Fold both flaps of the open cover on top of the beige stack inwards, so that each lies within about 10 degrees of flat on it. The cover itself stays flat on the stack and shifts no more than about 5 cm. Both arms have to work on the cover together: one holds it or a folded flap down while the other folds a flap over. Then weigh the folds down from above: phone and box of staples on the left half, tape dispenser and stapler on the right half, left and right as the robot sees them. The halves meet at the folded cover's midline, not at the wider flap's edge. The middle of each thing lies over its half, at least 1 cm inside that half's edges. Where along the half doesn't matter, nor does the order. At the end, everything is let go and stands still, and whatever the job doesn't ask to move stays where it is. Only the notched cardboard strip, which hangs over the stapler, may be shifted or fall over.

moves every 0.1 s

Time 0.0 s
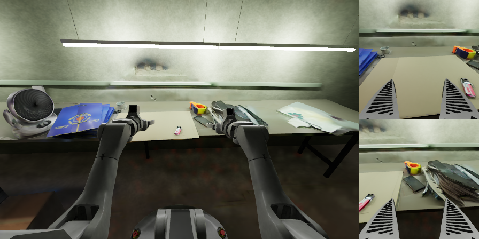C530 R562616439498546589600501502119e553591283 L450612438498543590600499502119e441591281 E500530

B505502501 E497501
B509504500
B514505500
B518507500
B520508500
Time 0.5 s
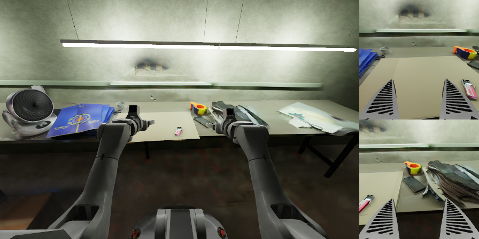C530 R560619445498546589600501502119e550594289 L447615444499543590600499502119e438594286 E500530

B521508500
B521509500
B521509500
B520509500
B520509500
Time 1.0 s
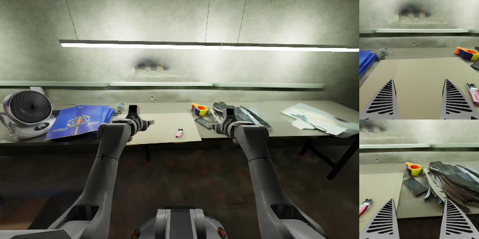C530 R560614442498546589600501501119e551589286 L447609441499543590600499502119e438589284 E500530

B520509500
B520509500
B521509500
B521509500
B521509500
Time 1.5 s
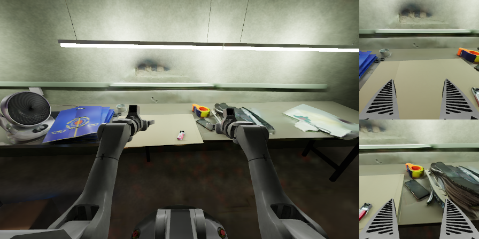C531 R561617439498546589600501502119e552592283 L448613438498543590600499502119e440592280 E500530

B521509500
B521508500
B521508500
B521508500
B521509500
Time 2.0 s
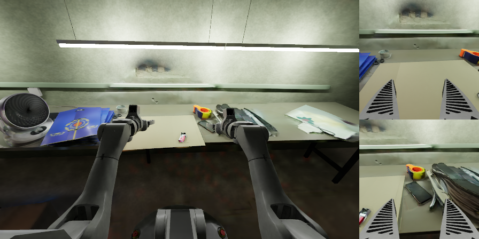C530 R560616438498546589600501502119e551591282 L447612436499543590600499502119e438592279 E500530

B521509500
B520509500
B520509500
B520509500
B520509500
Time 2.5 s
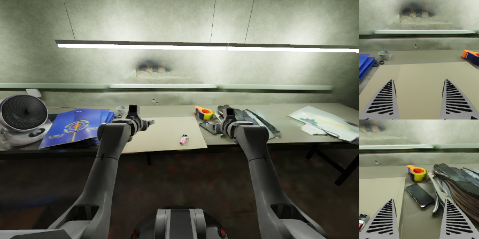C530 R560614442498546589600501502119e550589286 L447610441499543590600499502119e438589284 E500530

B521509500
B521509500
B521509500
B521509500
B521509500
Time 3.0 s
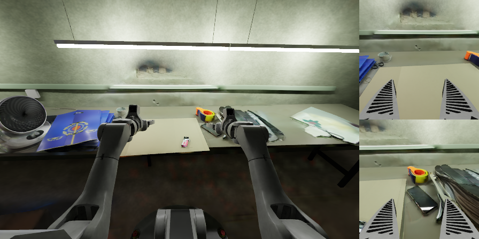C529 R556612444498546589600501501119e546587288 L443608444499543590600499502119e433587286 E500530

B521509500
B521509500
B521509500
B520509500
B520508500
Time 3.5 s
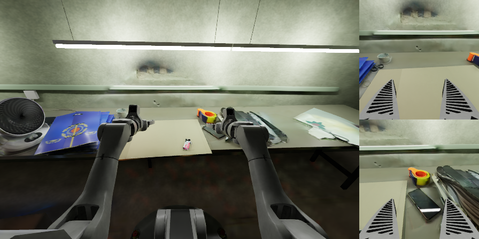C530 R561617444498546589600501502119e553592288 L449613442498543590600499503119e440592285 E500530

B520508500
B521508500
B521509500
B521509500
B521509500
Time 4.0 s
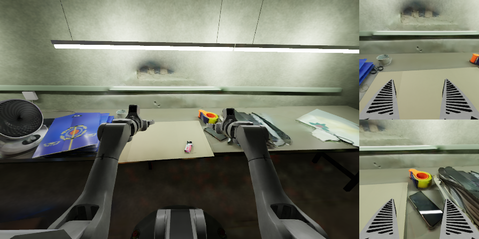C529 R560617442499546589600501501119e550592286 L447613442499543590600499501119e437592285 E500530

B521509500
B521509500
B521509500
B521509500
B521509500
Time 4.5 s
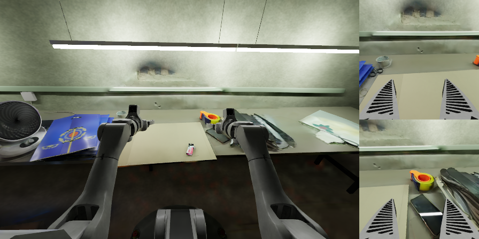C530 R561617439499546589600501501119e550592283 L448613439500543590600499501119e437592282 E500530

B520509500
B520509500
B520509500
B521509500
B521509500
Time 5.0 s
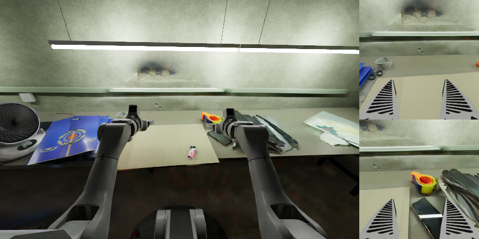C530 R561619442498546589600501502119e553594286 L448615440498543590600499502119e440594283 E500530

B521509500
B521509500
B521508500
B521508500
B521508500
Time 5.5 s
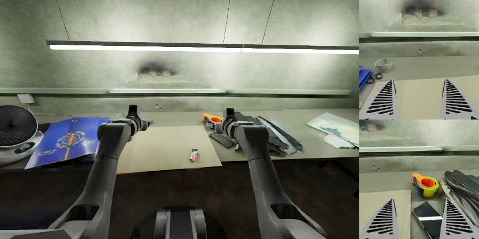C530 R563616443499546589600501501119e553591287 L450612443499543590600499502119e440592286 E500530

B520509500
B520509500
B520509500
B520509500
B521509500
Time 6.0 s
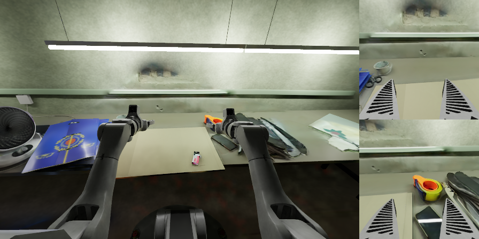C530 R560619439498546589600501501119e550594283 L447614439499543590600499502119e438594282 E500530

B521509500
B521509500
B521509500
B516507500
B511505500
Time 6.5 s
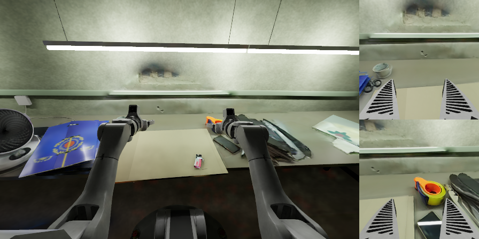C530 R559616443499546589600501501119e549591287 L446612443499543590600499501119e436591285 E500530

B507504500
hold
hold
hold
R489502493499498500460 L496503487499501500460
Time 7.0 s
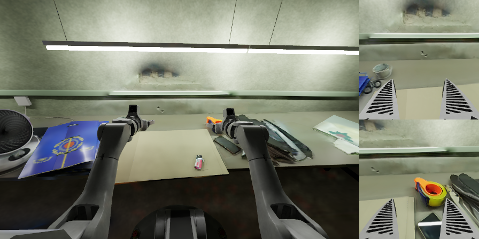C530 R560619441498546589600501501109e550595284 L447615440500543590600499501109e437595282 E500530

R478504486499495499460 L492505475499502500460
R461509473497491499460 L486512457498503500460
R453513465496489499460 L483516446497504501460
R448514461495488499460 L480518438496504501460
R447515459495487498460 L480519435496505501460
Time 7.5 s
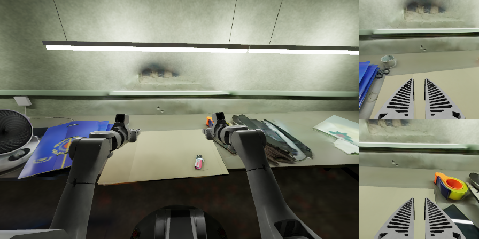C530 R538621427484550585598500519016e550598276 L440619418505546589600499495016e429600263 E500530

R445514459495487498475 L480520433496505501474
R446515459495488499495 L480520432495505501495
R445514459495487499500 L481520432495505501500
R444514458495487499500 L481519432496505502500
R446513459495487499500 L482518433496506501500
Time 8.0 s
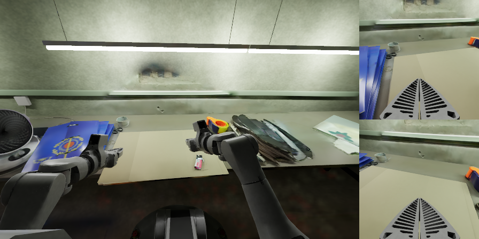C530 R509626407467557576591499540000e551601268 L430626385512551585599500487000e420597233 E500530

R445513459495487499500 L483518433496506501500
R450514462496488498500 L483518433496505501500
R452516465496489499500 L484518432496505501500
R471525477497493499500 L485521437496505501500
R486534487498497500500 L487524441496505500500
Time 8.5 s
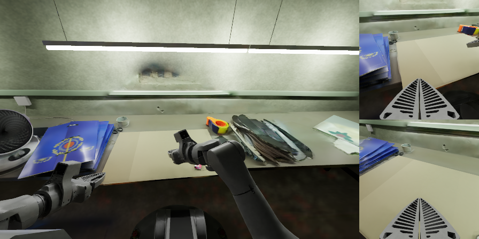C530 R489634393456561566583500555000e551602264 L421634354518556581598500478000e417585204 E500530

R495530494 L491537457497503500500
R498524496 L495549472
R500513497 L498545484
R500506497 L499536491
R499502498 L500519497
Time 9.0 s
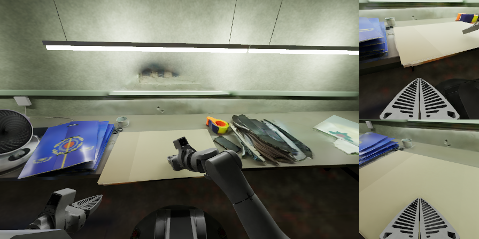C530 R488642392456561565583501556000e552603261 L419653344520558579597499476000e420580196 E500530

R499502498 L499505499
R499502498 L500499501
R499502498
R499502498
R500501499
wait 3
R500503500
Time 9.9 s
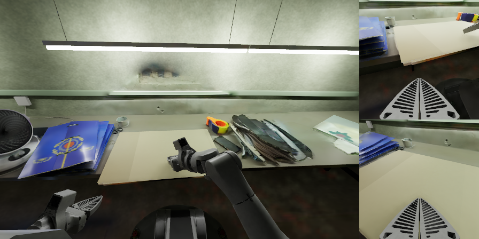C530 R488642391456561565583501556000e552603261 L419654344519558579597500476000e420580196 E500530

R500507500
R500510500
R500510500
R500508499
R501508498
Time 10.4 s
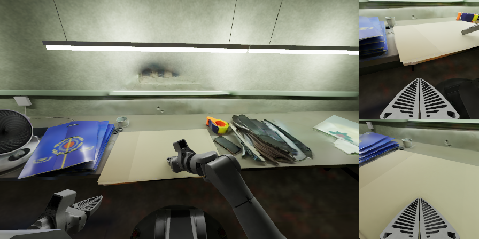C530 R487644392455560566583501556000e552603260 L419653344520558579597500476000e420580196 E500530

R502507497
R502506496
R503506491
R503506487
R503507483
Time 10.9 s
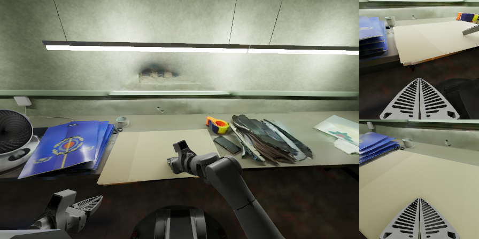C530 R487644390455560566583501556000e553603258 L419653344519558579597500476000e420580196 E500530

R503507482
R503508487
R503508488
R504508488
R504509487
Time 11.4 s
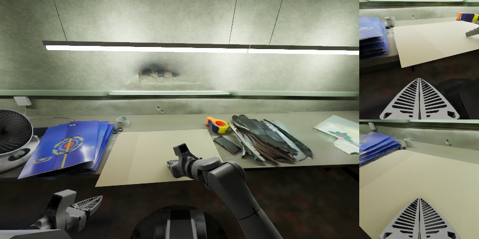C530 R488644385455560566583501556000e554604253 L419653344519558579597500476000e420580196 E500530

R504510489
R503511490
R503511489
R504510487
R504510488
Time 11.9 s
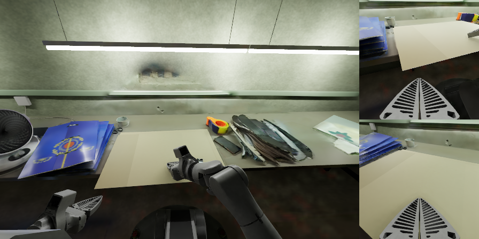C530 R488644383455559567583501556000e554604250 L419653344519558579597500476000e420580196 E500530

R503510491498500498500
R503510493498500498500
R503510493
R503510494
R503510494
R503510494
R503510494
R503510494
R503510494
R503509494
R503509494
R503509494
R503510494 L497500508500501500500
R503510494 L495500515500502500500
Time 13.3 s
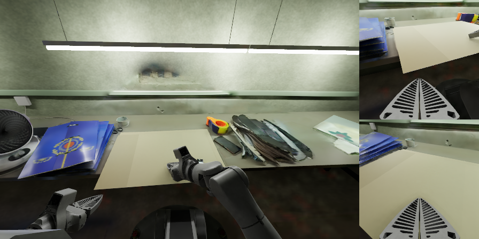C530 R488644382455559567583500556000e555604250 L419653346520557579597500475000e419581197 E500530

R503510494 L494501519
R503510494 L493501519500502499500
R503510494 L497489512
R503510494 L499476505
R503510494 L508468503
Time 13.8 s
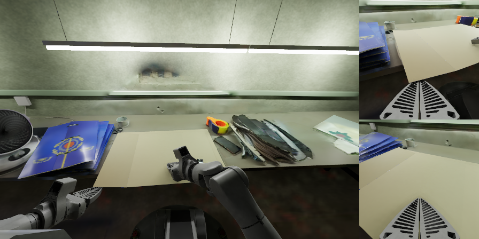C530 R488644382455559567583500556000e555604250 L418647352522557579596500473000e415583203 E500530

R503509494 L514467504
R503509494 L525467510
R503509494 L535468515
R503509495 L546474515
R503510495 L549480513
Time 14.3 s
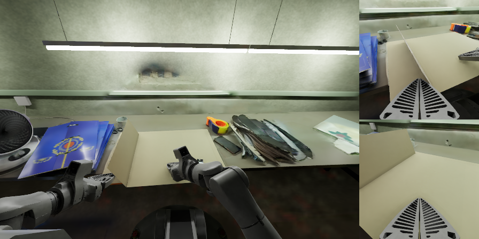C530 R488644382455559567583500556000e555604250 L435633358523557579596499473000e416587208 E500530

R503510494 L549493513
R503510495 L548503515
R503510495 L542515518
R503510495 L536521521
R503510495 L525522523
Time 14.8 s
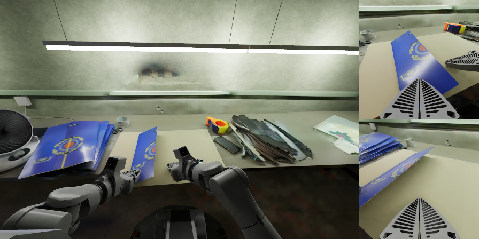C530 R488644382455559567583500556000e555604250 L457638367523557579596499473000e422595218 E500530

R503510495 L517520524
R503509495 L507516516
R503509495 L502513507
R503509494 L500508502
R503509495 L500504500
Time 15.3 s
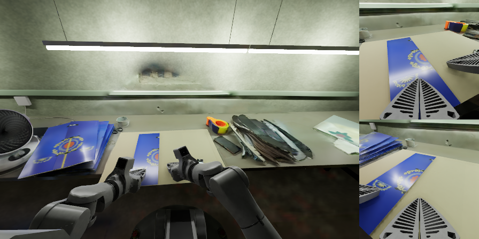C530 R488644382455559567583500556000e555604250 L460644372523557579596499473000e424597224 E500530

R503509495 L499503499
R503509495 L499503499
R503509495 L499503499
R503510494 L499503499
R503510495 L499503499
R503510495 L499503499
R503506495 L499503499
R503503495 L499503499
R503491495 L499503499
R502478496 L499503499
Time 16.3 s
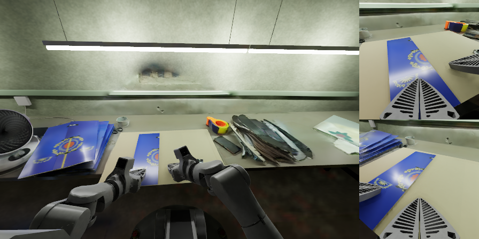C530 R489643380456561565583500556000e554604249 L460644372523557579596499473000e424597224 E500530

R512472497500504500540 L499503499
R524474496501509501540 L499503499
R547488489502516501540 L499503499
R560498482502521501523 L499503499
R564503478502522501514 L499503499
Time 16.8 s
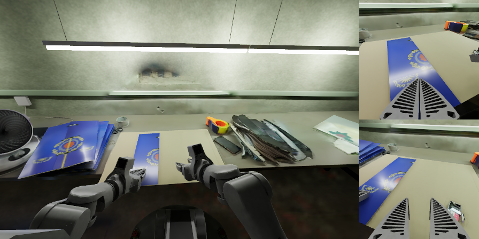C530 R509634377472558576594500535055e550603237 L460644372523556579596499473000e424597224 E500530

R563502478502522502505 L499503499
R550502482502517501500 L499503499
R536503486501513501500 L499503499
R520501494500507500500 L499503499
R508500498 L499503499
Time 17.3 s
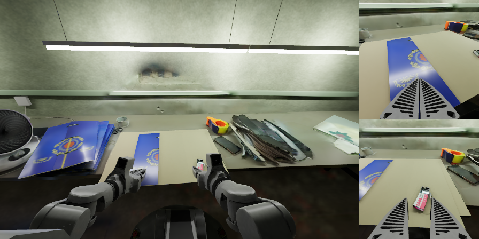C530 R527635371488556582599501513057e545598220 L460644372523556579596499473000e424597224 E500530

R504500500 L499503498
R504500500 L499503498
R504500500 L499503499
R504500500 L499503499
R503501500 L500503499
R502500500 L500503499
L499503498
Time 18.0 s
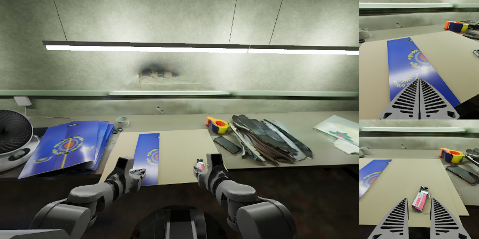C530 R528634370489556582599500513057e545598221 L460644372523556579596499473000e424597224 E500530

L499503498
L500503498
L499503499
R500505510 L499503499
R500510520 L500503498
R497513524 L499503498
R495515522 L499503498
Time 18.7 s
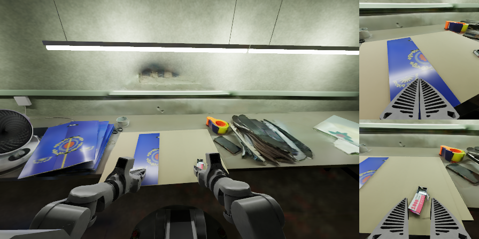C530 R529640376490557582599499512057e545599225 L460644372523556579596499473000e424597224 E500530

R495514514 L500503499
R495510507 L499503499
R496504503 L499503498
R497500502 L500503498
R497500501 L500503498
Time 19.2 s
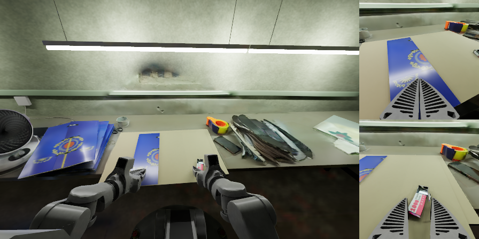C530 R528644379490556582599500512057e545600227 L460644372523556579596499473000e424597224 E500530

R497500501 L499503498
R497500501501500501460 L499503498
R497500501501500501460 L500503498
R498500499500500501462 L500503498
R498501499500500500469 L499503498
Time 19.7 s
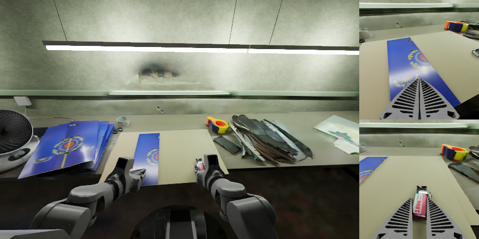C530 R528643379490556582599500512033e544599227 L460644372523556579596499473000e424597224 E500530

R499501499500500500469 L499503498
R499501499500500500469 L500503498
L500503498
L499503498
L499503498
L499503498
L500503498
L500503498
L499503498
L499503498
R498489501 L499503498
R496478502 L500503498
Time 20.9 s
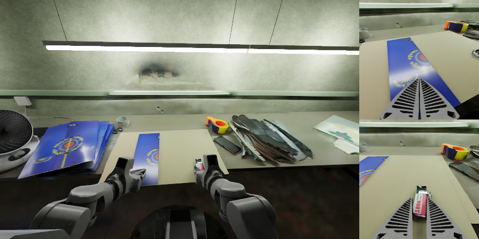C530 R526642378489556582599501512033e544600228 L460644372523556579596500473000e424597224 E500530

R488473512501497500490 L500503498
R480474520501495500490 L499503498
R465482530501491500490 L499503498
R454490536501489500490 L499503498
R449493540502487500490 L500503498
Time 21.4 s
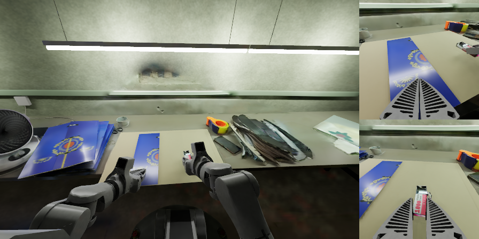C530 R509637388478557579597501526033e543601243 L460644372523556579596500473000e424597224 E500530

R448492542502487500490 L500503498
R449490543502487500490 L499503498
R447488543502486500490 L499503498
R447488544502486500490 L500503498
R448488545503487500490 L500503498
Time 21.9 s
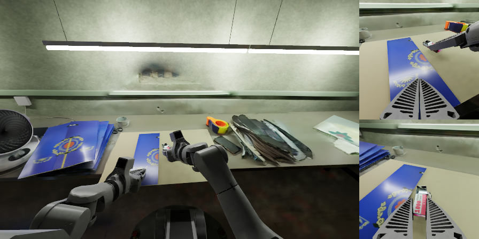C530 R482638406460558571587501549033e541599268 L460644372523556579596500473000e424597224 E500530

R448487545503487501490 L499503498
R446487543502487501490 L499503498
R452488541502489500490 L499503498
R456489537502490501490 L500503498
R471498526502493501490 L500503498
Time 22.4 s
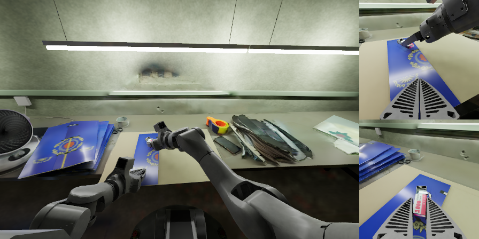C530 R458639421446557562576501565032e536587290 L460644372523556579596500473000e424597224 E500530

R483505517503497501490 L499503498
R492508509 L499503498
R496506505e503497506 L499503498
R498500504e505498506 L500503498
R504499505 L500503498
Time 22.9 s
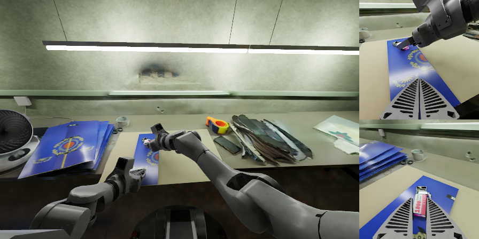C530 R454643424444555562575501567032e535584294 L460644372523556579596500473000e424597224 E500530

R505499504 L499503499
R505499504 L499503499
R504499503 L500503499
R504499503 L500503499
R504499503 L499503499
R504499503 L499503498
R504499503500500499524 L500503499
R504499503500500499524 L500503499
R504499503500500499522 L499503499
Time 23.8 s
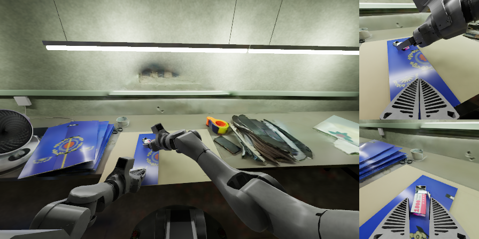C530 R455643424444556562575501567052e536584294 L460644372523556579596500473000e424597224 E500530

R502498503500500500505 L499503498
R501498502 L500503498
R500498501 L500503499
L499503499
R502486497 L499503498
R506474493 L500503498
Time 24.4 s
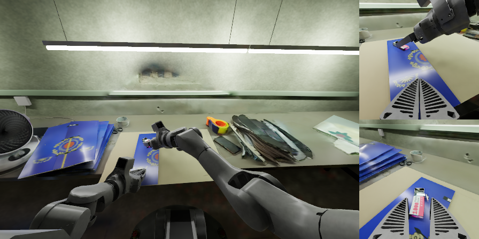C530 R456638424445555562575500567055e537585294 L460644372523556579596500473000e424597224 E500530

R515474484500501500460 L500503499
R523477476499502500460 L499503499
R538492466499504500465 L499503498
R548505459499505500491 L500503498
R555515453498506499500 L500503499
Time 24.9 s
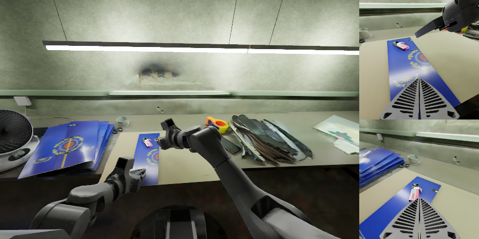C530 R472629411448555565578500562000e548596281 L460644372523556579596500473000e424597224 E500530

R556514452498506499500 L499503499
R555514451498506499500 L499503498
R555514450498506499500 L500503498
R555513449498505500500 L500503499
R554513449498505500500 L499503499
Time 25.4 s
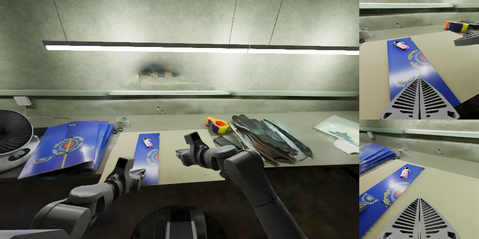C530 R501631390455555570584500554000e562604256 L460644372523556579596500473000e424597224 E500530

R552513449498505499500 L499503498
R551513448498505499500 L500503499
R551512449498505500500 L500503499
R550511449499505500500 L499503499
R547512451499504500500 L499503498
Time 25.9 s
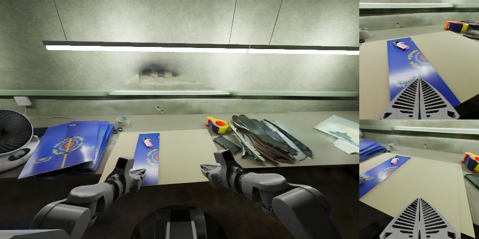C530 R530634369463556574589499545000e573601228 L460644372523556579596500473000e424597224 E500530

R543514453498504501500 L500503498
R531529465498503500500 L499503499
R520543476e507483467 L499503499
R515543487e506490482 L499503498
R510537493 L499503498
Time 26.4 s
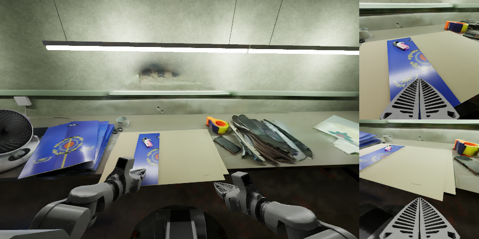C530 R543649358466557575591500542000e577594210 L460644372523556579596500473000e424597224 E500530

R503521497 L500503499
R500508497 L500503499
R499501498 L499503498
R499501498 L499503498
L499503499
L500503499
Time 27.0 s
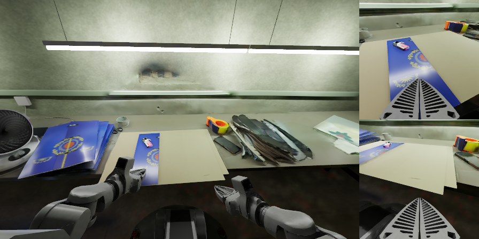C530 R544653357466557574591500542000e577593210 L460644372523556579596500473000e424597224 E500530

L500503498
L499503498
L499503499
R499500507 L499503499
R498500515 L499503498
R499499521 L499503499
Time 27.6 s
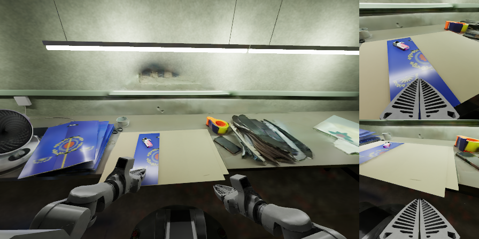C530 R543653360466558574591500542000e577595212 L460644372523556579596500473000e424597224 E500530

R499499521 L500503499
R499487513 L500503498
R498476506 L499503498
R493467505 L499503499
R488464506 L499503499
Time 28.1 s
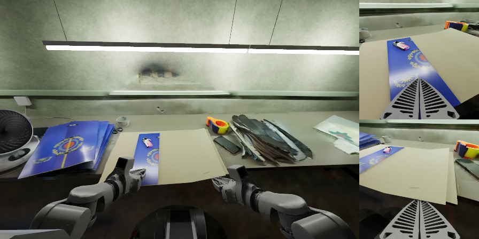C530 R540644364466558574591500542000e576598218 L460644372523556579596500473000e424597224 E500530

R474463509 L499503498
R461464510 L500503498
R456470510 L500503499
R454477509 L499503498
R452490509 L499503498
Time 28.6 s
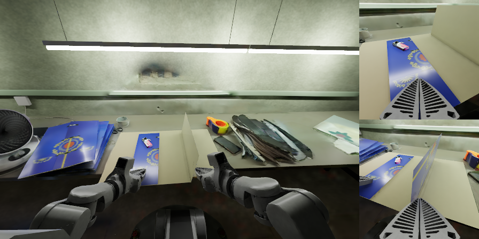C530 R518632366465558574591500543000e567602227 L460644372523556579596500473000e424597224 E500530

R452499511 L500503498
R456512515 L500503498
R460519518 L500503498
R470518522 L500503498
R478515524 L500503498
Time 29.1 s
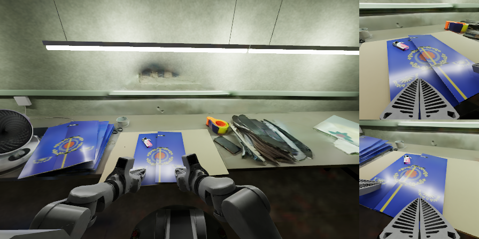C530 R498641371465558574591500542000e556603233 L460644372523556579596500473000e424597224 E500530

R489511517 L500503498
R496508510 L500503498
R500504505 L499503498
R500500503 L500503498
R501500502 L500503498
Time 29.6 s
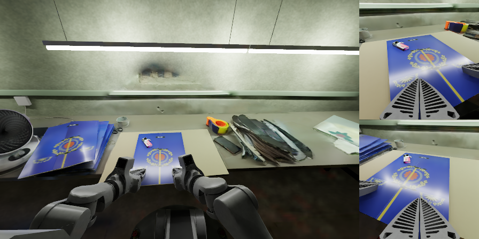C530 R496644375465557574591500542000e554603235 L460644372522556579596500473000e424597224 E500530

R501499502 L500503498
R501499502 L500503498
R501500502 L500503498
L500503498
L500503498
L500503498
R500496501 L500501498
R500493500 L500499498
R500481500 L500497499
R500471500 L500495500
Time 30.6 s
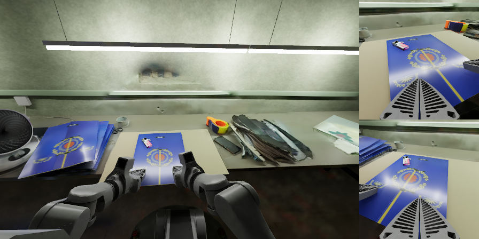C530 R496639375466558574591500542000e554603238 L460644372522557579596499473000e423597224 E500530

R512471508499499500540 L499484500
R524477514498499499540 L499473500
R541486524497498498540 L490469493500501500540
R551493530495496498540 L480471486500502500540
R560497534495496496540 L471479478500503500540
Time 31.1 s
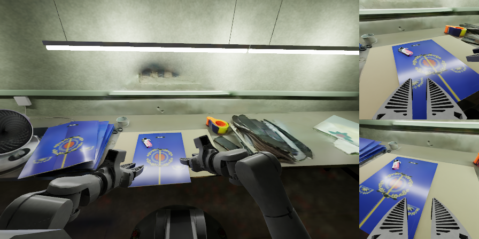C530 R514632385465563569589501545070e561604255 L454632368523557579596500472040e420595222 E500530

R561497535495496496538 L467486474500504500540
R563497535495496496522 L466488472500505500540
R566497537494497495509e561474550 L467487472500505500540
R567497537494497495500e559467546 L467487472500505500540
R573493541496497494500 L468488472500504500528
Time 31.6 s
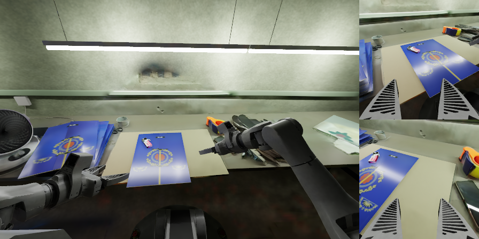C530 R543633402464573559586501551098e586593280 L435624355528557577594500466112e412584208 E500530

R568493539496497496500 L473491476499503500512
R568492539496497496500 L478493480499503500500
R566490538496497496500 L489496490
R567488539497498496500 L498499497
R555486534498499497500 L502498500
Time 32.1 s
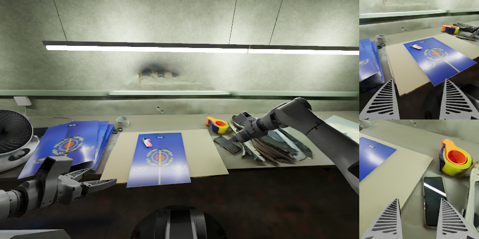C530 R572634418465580548582501557098e601574296 L427623348530558576593500463119e411579201 E500530

R542486528499499498500 L502498500
R521489517 L502498500
R508491509 L502498500
R500497502 L501498500
hold
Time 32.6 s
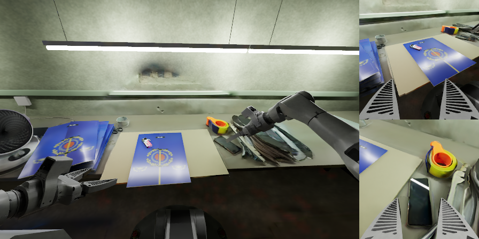C530 R580631424466581548582501557098e601568302 L427622348531558576593500463119e411578201 E500530

hold
hold
hold
R496512505
R492525511500499500500
R488532515
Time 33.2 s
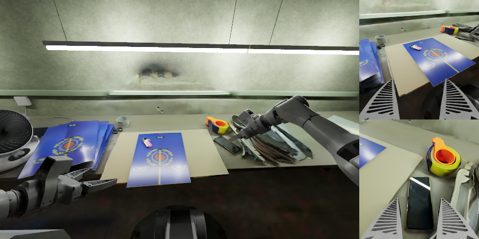C530 R579638426466581547582500558098e598569304 L427622348531558576593500463119e410578201 E500530

R487532518501498501500
R489524512
R492515506
R497507503
R499502502
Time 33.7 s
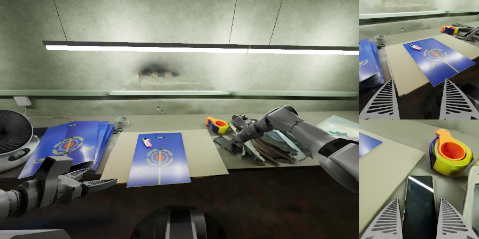C530 R576647430464581547581501559098e591570308 L427622348531558576593500463119e410578201 E500530

R499500501
hold
R499500500500500499460
R499501500500501500460
R500502499499501500460
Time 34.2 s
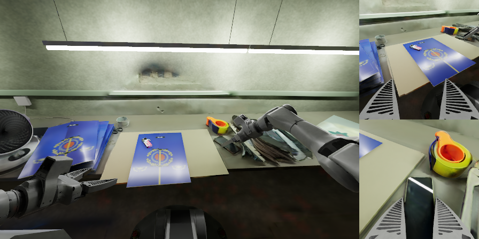C530 R576646431465580548581500559074e591570308 L427622348531558576593500463119e410578201 E500530

R500502498499500500460
R500502498499500500460
R500502498499500500460
R500502498
R500502498
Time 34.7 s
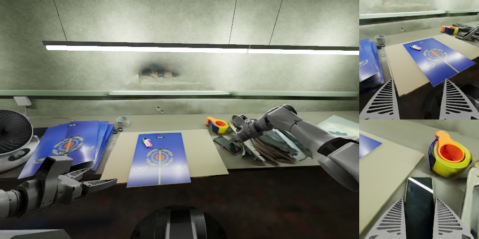C530 R576646431465580548581500559074e591569308 L427622348531558576593500463119e410578201 E500530

R500502498
R500502498
R500502498
R500502498
R500502498
R500502498
R498490497
R497478497
R490470496
R483467495
R465480488500499500490
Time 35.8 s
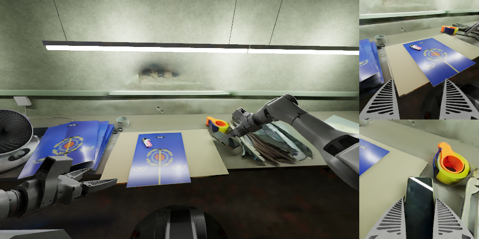C530 R570635429465581547580500559074e593569307 L427622348531558576593500463119e410578201 E500530

R452494482500498500490
R440502477499496501490
R435503475499496501490
R432501476500497501490
R431502475499497501490
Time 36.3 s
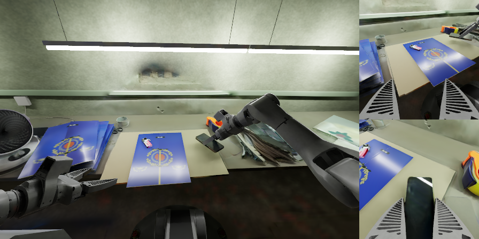C530 R541634419463581546578499563074e587577303 L427622348531558576593500463119e410578201 E500530

R430502474499496501490
R431500475500496501490
R431500475500496501490
R432500476499496501490
R432500476499496501490
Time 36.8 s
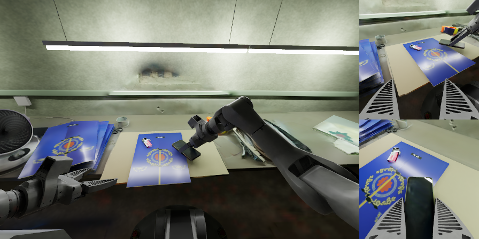C530 R507636405459581542573501568074e574582303 L427622348531558576593500463119e410578201 E500530

R440494483501497499490
R438494483501497500490
R436494482501497500490
R434495479500496500490
R434495479500496501490
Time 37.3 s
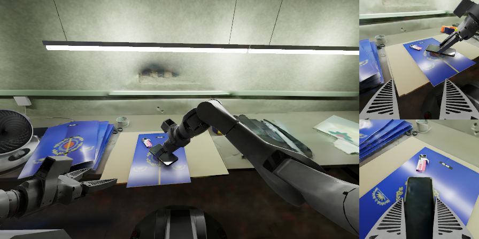C530 R476636395458581541570500571074e560581305 L427622348531558576593500463119e410578201 E500530

R440496482501497501490
R443500480500497501490
R462512485e488496502
R477520492e503497504
R498515507
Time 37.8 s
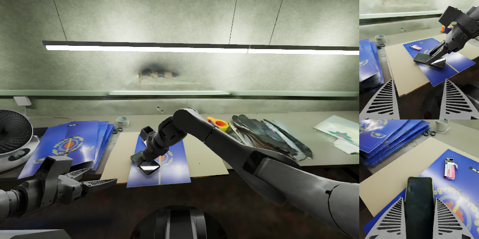C530 R457641387456581539567501574074e550581304 L427622348531558576593500463119e410578201 E500530

R501510506
R501504503
R501501502e504497504
R502501501e504497504
R503501501
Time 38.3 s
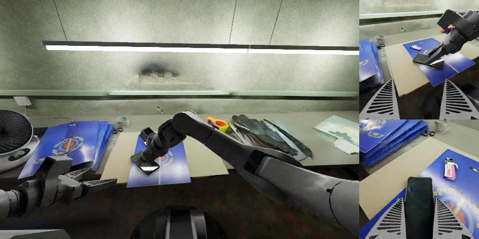C530 R456643388456580540568501574074e552581305 L427622348531558576593500463119e410578201 E500530

R503501500
R503501500
R503501500
R503501500
R503501500500500499523
R503501500500500499523
R503501500500500499522
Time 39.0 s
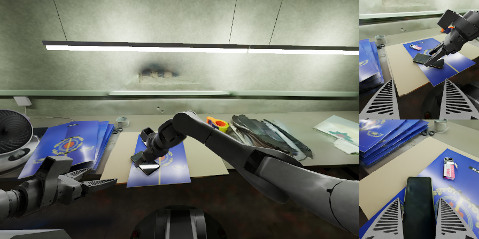C530 R456643388456581540568501574094e552581305 L427622348531558576593500463119e410578201 E500530

hold
hold
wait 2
R502488498503499503500
R504476496505499506500
R515473495507502508460
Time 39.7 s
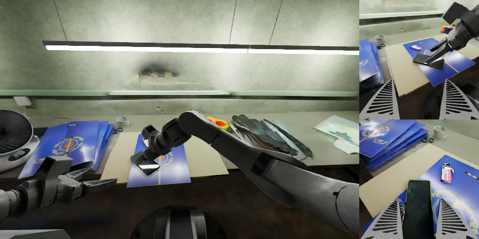C530 R458636388452576544567500574087e558583303 L427622348531558576593500463119e410578201 E500530

R523474495508505508460
R542488497507509507460e549518474
R556500500505511505481e554515469
R568504506505514504490
R568504504505514504500
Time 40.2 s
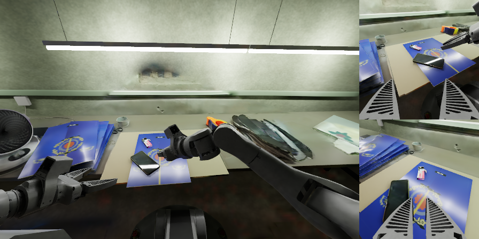C530 R482629390454565561579499561032e580591289 L427622348531558576593500463119e410578201 E500530

R568507501505514504500
R570507502506515504500
R570508501505515503500
R569508500503514503500
R568507501503515502500e521499458
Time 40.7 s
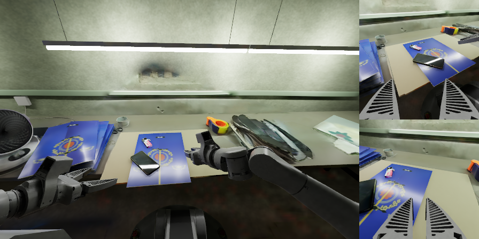C530 R517629394468556577592500539032e599592268 L427622348531558576593500463119e411578201 E500530

R568508499502515501500e515500460
R566511496500515501500
R567510498500515501500
R565509498500514501500
R567509498499515500500
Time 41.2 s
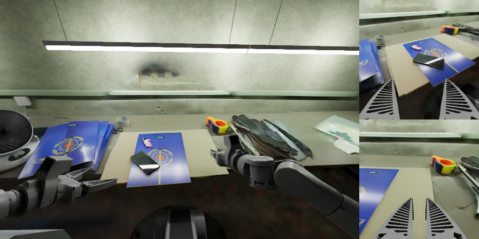C530 R551631395488554584599500514032e605590254 L427622348531558576593500463119e411578201 E500530

R568510498499515500500e500501480
R567509499499515500500e497503481
R563511497499515501500
R561509499499514501500
R549507499500511501500
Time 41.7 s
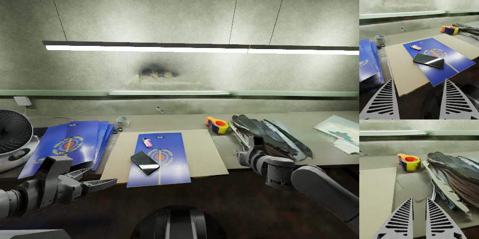C530 R584634397509554584599500489032e606590248 L427622348531558576593500463119e410578201 E500530

R537505499500509500500e493505494
R520503498500505500500e492506496
R507503498
R501503498
R501501499
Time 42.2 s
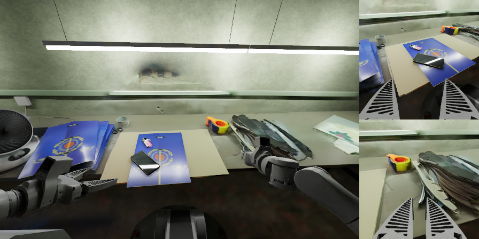C530 R590635397514554583599500483032e604591247 L427622348531558576593500463119e410578201 E500530

R501501499
R501501499
hold
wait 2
R504504508
R507508517
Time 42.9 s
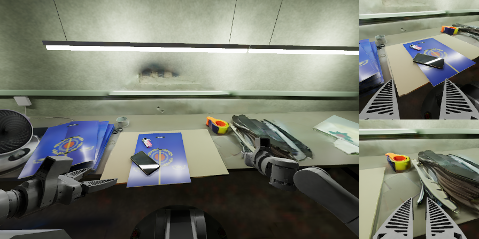C530 R592637398514555582599500483032e604592248 L427622348531558576593500463119e410578201 E500530

R510511528
R513511535
R510511530
R506511522
R501510512
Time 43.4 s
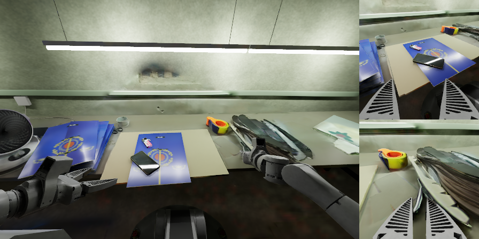C530 R596645409514555582599500483032e601593256 L427622348531558576593500463119e410578201 E500530

R500506507
R499502504
R499500503
hold
hold
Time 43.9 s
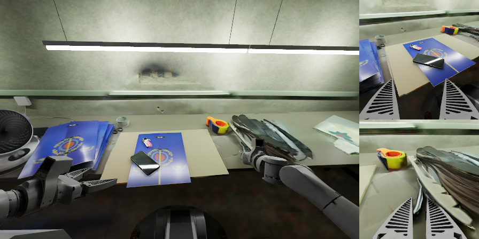C530 R596647410514554583599500483032e600594257 L427622348531558576593500463119e410578201 E500530

R499499501500500500469
R499499501500500500469
R499500501500500501486
R499500501500500501486
R499500501500500500486
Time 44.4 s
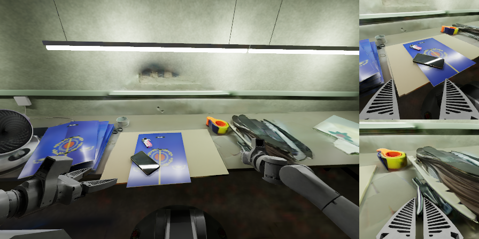C530 R596646410514554583599500483015e600594257 L427622348531558576593500463119e410578201 E500530

hold
hold
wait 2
R490498499500498500490
R480496498500496500490
R467494497500489500490
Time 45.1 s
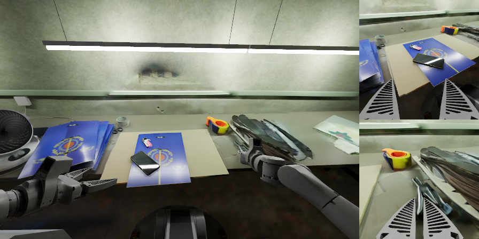C530 R590645410510554583599501488015e601593257 L427622348531558576593500463119e410578201 E500530

R461493496500484500490
R463481494500484500490
R467469493500485499490
R460473490500487499490
R451486485500488499490
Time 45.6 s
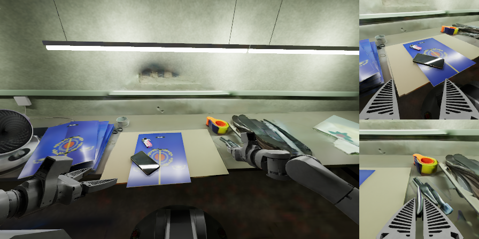C530 R569635406489554583599501513015e607589257 L427622348531558576593500463119e411578201 E500530

R439495481500488500490e492506497
R435497480500488500490e488510498
R430501478500488500490
R432498480500488500490
R434494483501489500490
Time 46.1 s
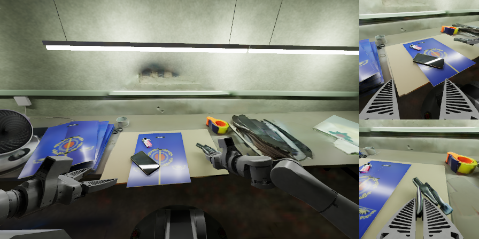C530 R536637394471555578594501534015e602592257 L427622348531558576593500463119e411578201 E500530

R435492485502489500490
R434493484501489500490
R434493484501489500490e477512510
R439493486502490500490e476511509
R441496486501490501490
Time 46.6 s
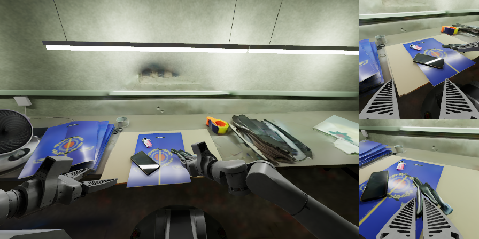C530 R503637384457555571586501551015e593597260 L427622348531558576593500463119e411578201 E500530

R461506492501493501490
R480515499501497500490
R493515502
R497510503
R499503503
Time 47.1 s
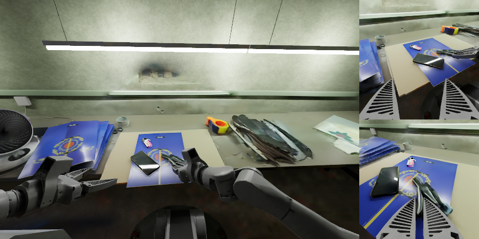C530 R495643382454555569583500555015e590598261 L427622348531558576593500463119e411578201 E500530

hold
hold
hold
R500499500501500500516
R500499500501500500516
R500500500500500501514
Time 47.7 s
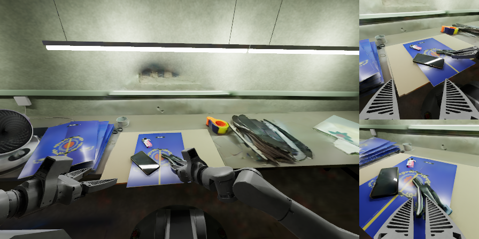C530 R495643382453554570583500555028e590598261 L427622348531558576593500463119e411578201 E500530

hold
hold
hold
hold
R503487496
R505475492
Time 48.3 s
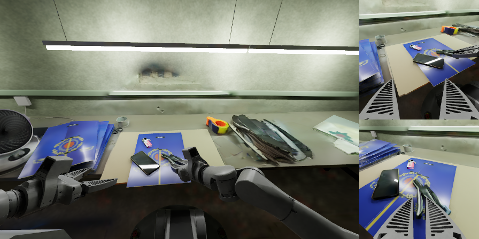C530 R496639382453554570584501555029e590598261 L427622348531558576593500463119e411578201 E500530

R514471494500502499518
R522471499500504499518
R536480515500507499510
R548489528499511499500
R556493535499513499500
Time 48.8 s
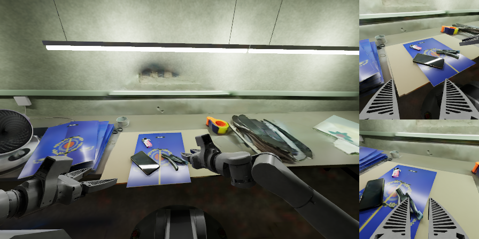C530 R513628390463554576590501543046e593597262 L427622348531558576593500463119e411578201 E500530

R555492536499513500500
R556491538499511499500e494500515
R556491539499510499500e495498520
R555493537497507499500
R556493537496505499500
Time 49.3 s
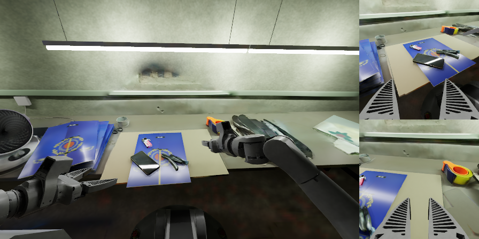C530 R542625409477557579596501527046e593594271 L427622348531558576593500463119e410578201 E500530

R561494538496502498500
R562495537495500498500
R566495538494499497500
R566494538494499497500
R568492538495499497500
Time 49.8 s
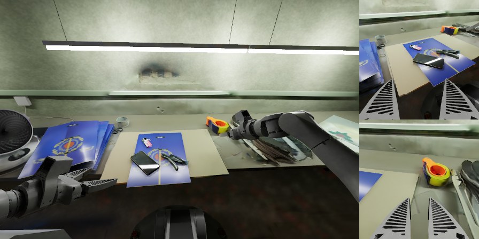C530 R571626426477566571596502529046e602580287 L427622348531558576593500463119e411578201 E500530

R567490538495499497500
R554487533497500497500
R541483528499501498500
R520488516
R508490509
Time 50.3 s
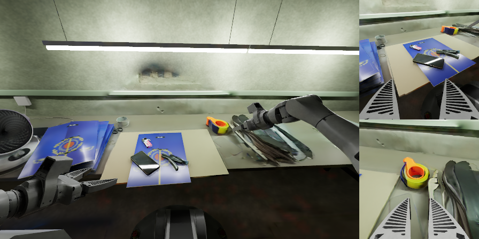C530 R590624437479571567596501530046e604568299 L427622348531558576593500463119e411578201 E500530

R500496503
R500498502
R500498502
R500498502
R499498501
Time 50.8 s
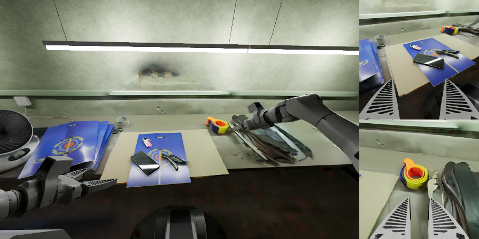C530 R590624437479571567596500530046e604568300 L427622348531558576593500463119e410578201 E500530

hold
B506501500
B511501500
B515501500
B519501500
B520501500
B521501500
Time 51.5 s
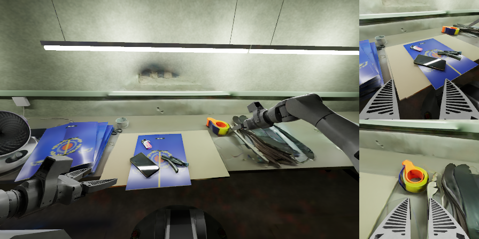C529 R590620437479571568595500530046e604564299 L428618347531558576593500463119e411575200 E500530

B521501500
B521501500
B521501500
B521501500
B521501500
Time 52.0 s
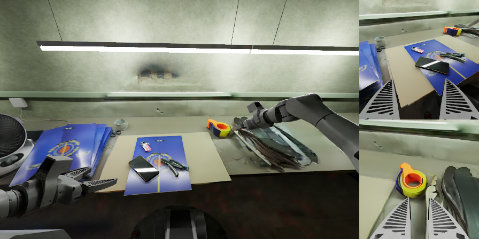C530 R589623434479571568596500530046e603567296 L426621345531558576593500463119e409578198 E500530

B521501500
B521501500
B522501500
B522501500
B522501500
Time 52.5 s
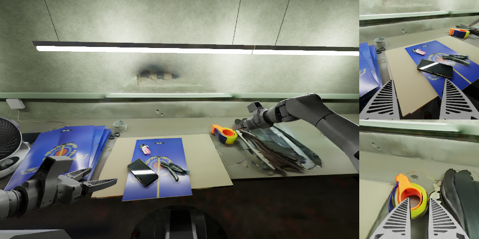C531 R590623435479571568596500529046e603567297 L427621346531558576593500462119e409578199 E500530

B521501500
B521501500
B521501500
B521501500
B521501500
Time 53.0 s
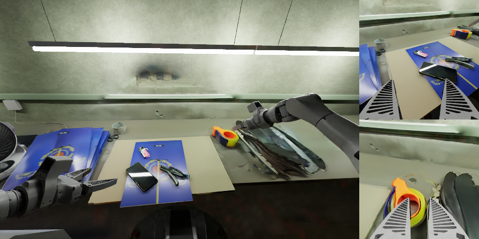C530 R587623437478571567595500531046e604567299 L426622345529558576593500464119e412578198 E500530

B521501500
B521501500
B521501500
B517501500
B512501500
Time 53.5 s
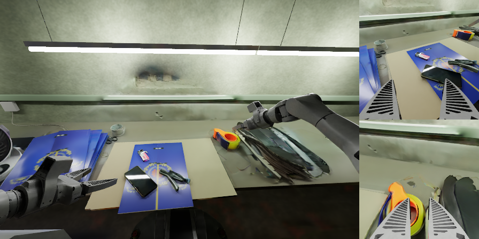C529 R593616436478571567595500531046e608560298 L431614346530558576593500464119e415571198 E500530

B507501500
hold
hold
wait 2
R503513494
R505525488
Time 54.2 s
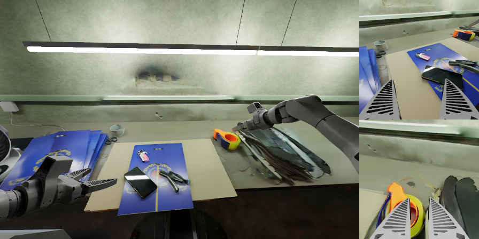C529 R593618435478571567595500531046e608561298 L431614345530558576593500464119e415571198 E500530

R504534493500499501500
R501535501
R499528504
R497519503
R498509502
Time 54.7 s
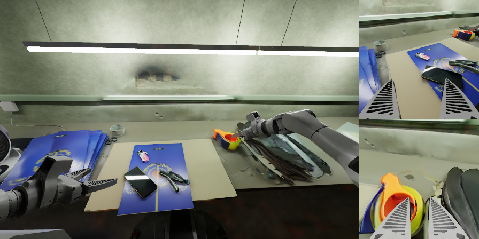C529 R593629436477570568595501531046e606565296 L431614345530558576593500464119e415571198 E500530

R500507498
R501507496499500499460
R501507496499500499460
R501507496499500500474
R501506496498500500479
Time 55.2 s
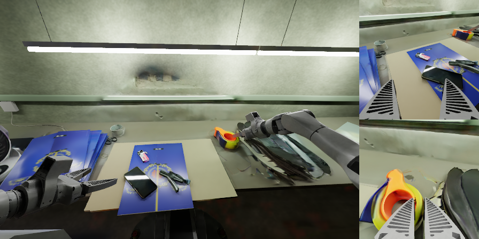C529 R593630436477570568595500531023e606565296 L431614345530558576593500464119e415571198 E500530

R500506496498500500479
R500506496499500500479
R501507496
R501507496
R501506496
R501506496
R501506496
R501506496
R501506496
R501506496
R499494495
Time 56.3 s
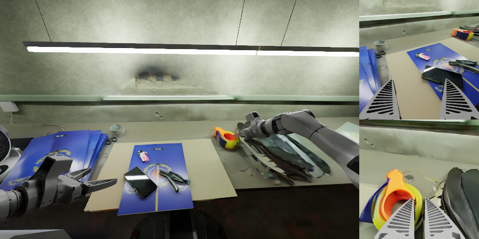C529 R593630436477570568595500532023e606565296 L431614345530558576593500464119e415571198 E500530

R498482495
R492470496
R486462498
R466473493501498500490
R451488488500496500490
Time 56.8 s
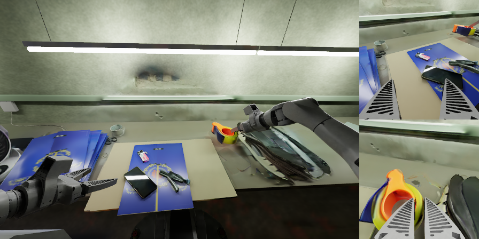C529 R584618432477571567595500532023e607564295 L431614345530558576593500464119e415571198 E500530

R437500482500495501490
R434500481500495501490
R431501479500494501490
R431499480500494501490
R431498481500495502490
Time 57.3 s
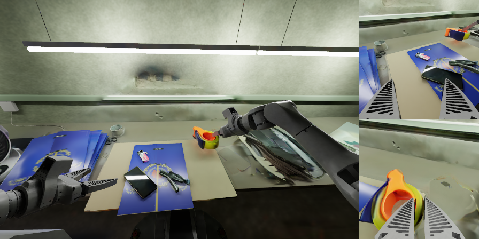C529 R553619422472571565592499540023e599572294 L431614345530558576593500464119e415571198 E500530

R430498481500495502490
R430498481500495502490
R429498480500495501490
R429498480500494501490e474508504
R430497480500494502490e478505504
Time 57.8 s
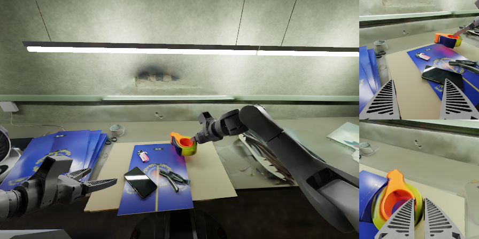C529 R521620410467572561588500548023e585579294 L431614345530558576593500464119e415571198 E500530

R448497490502497502490
R457502494502498502490
R474511496
R488516499e508500498
R497514502e513497499
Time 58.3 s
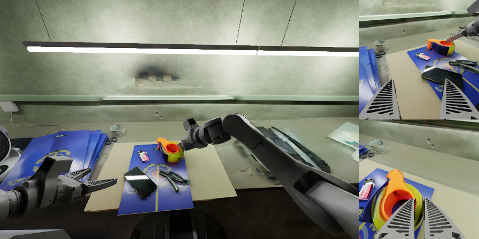C529 R505626406463571560586501551023e581581293 L431614345530558576593500464119e415571198 E500530

R504507507
R504503505
R503503502
R503503501
R503503501
R503503501
R503503501
R503503501
R503503500
R503503500500500499522
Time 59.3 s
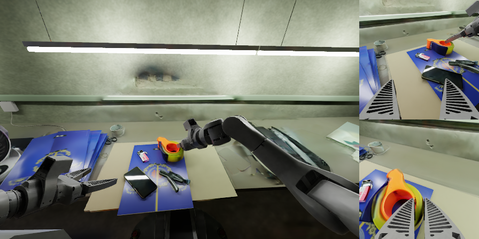C529 R505627407463570561586501551023e583580293 L431614345530558576593500464119e415571198 E500530

R503503500500500499522
R503502500500500499520
R502501501
hold
hold
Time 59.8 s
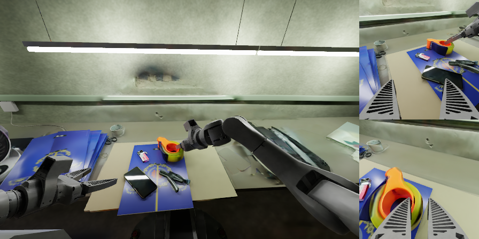C529 R506628407464571561586501551043e583580293 L431614345530558576593500464119e415571198 E500530

hold
R501489498
R503479496
R506465491501500501540
R509457487501500501540
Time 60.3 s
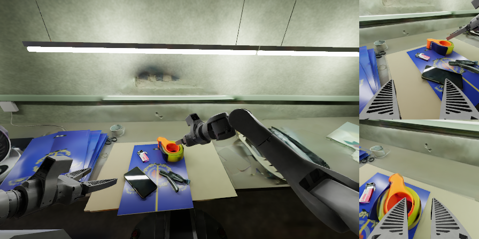C529 R509617405464570562587501550070e585579293 L431614345530558576593500464119e415571198 E500530

R520466478503500502540e533495489
R527475473506499503540e553495472
R534486479506501502531
R525493481504501502513
R511499487
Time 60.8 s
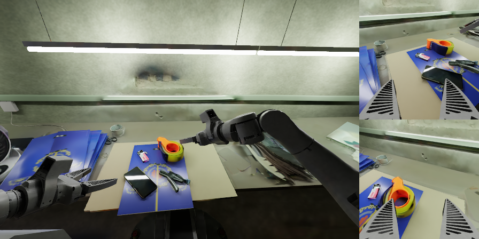C529 R520606396461563567586500550119e601578284 L431614345530558576593500464119e415571198 E500530

R503503494e510497494
Re505497500
R499498500
R499497501
R499497501
R499497501
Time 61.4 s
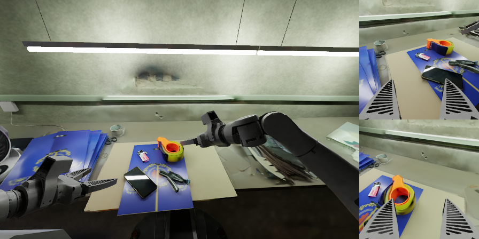C529 R521607395461563567586500550119e603577283 L431614345530558576593500464119e415571198 E500530

R499498500
hold
hold
hold
hold
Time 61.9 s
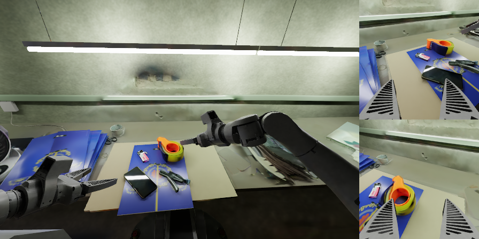C529 R520606395461563567586500550119e603577283 L431614345530558576593500464119e415571198 E500530

hold
hold
hold
hold
hold
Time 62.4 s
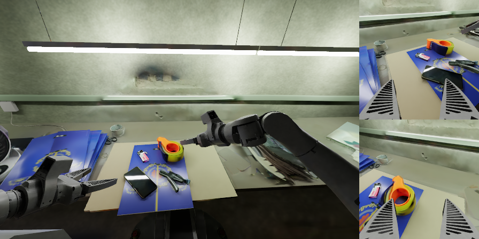C529 R520606395461563567586500550119e603577283 L431614345530558576593500464119e415571198 E500530

hold
hold
hold
hold
hold
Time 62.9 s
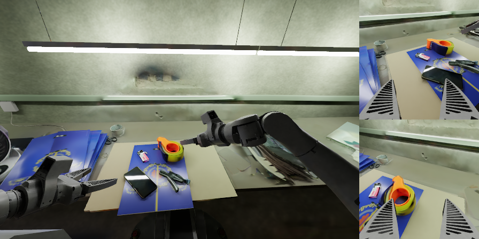C529 R520606395461563567586500550119e603577283 L431614345530558576593500464119e415571198 E500530

done
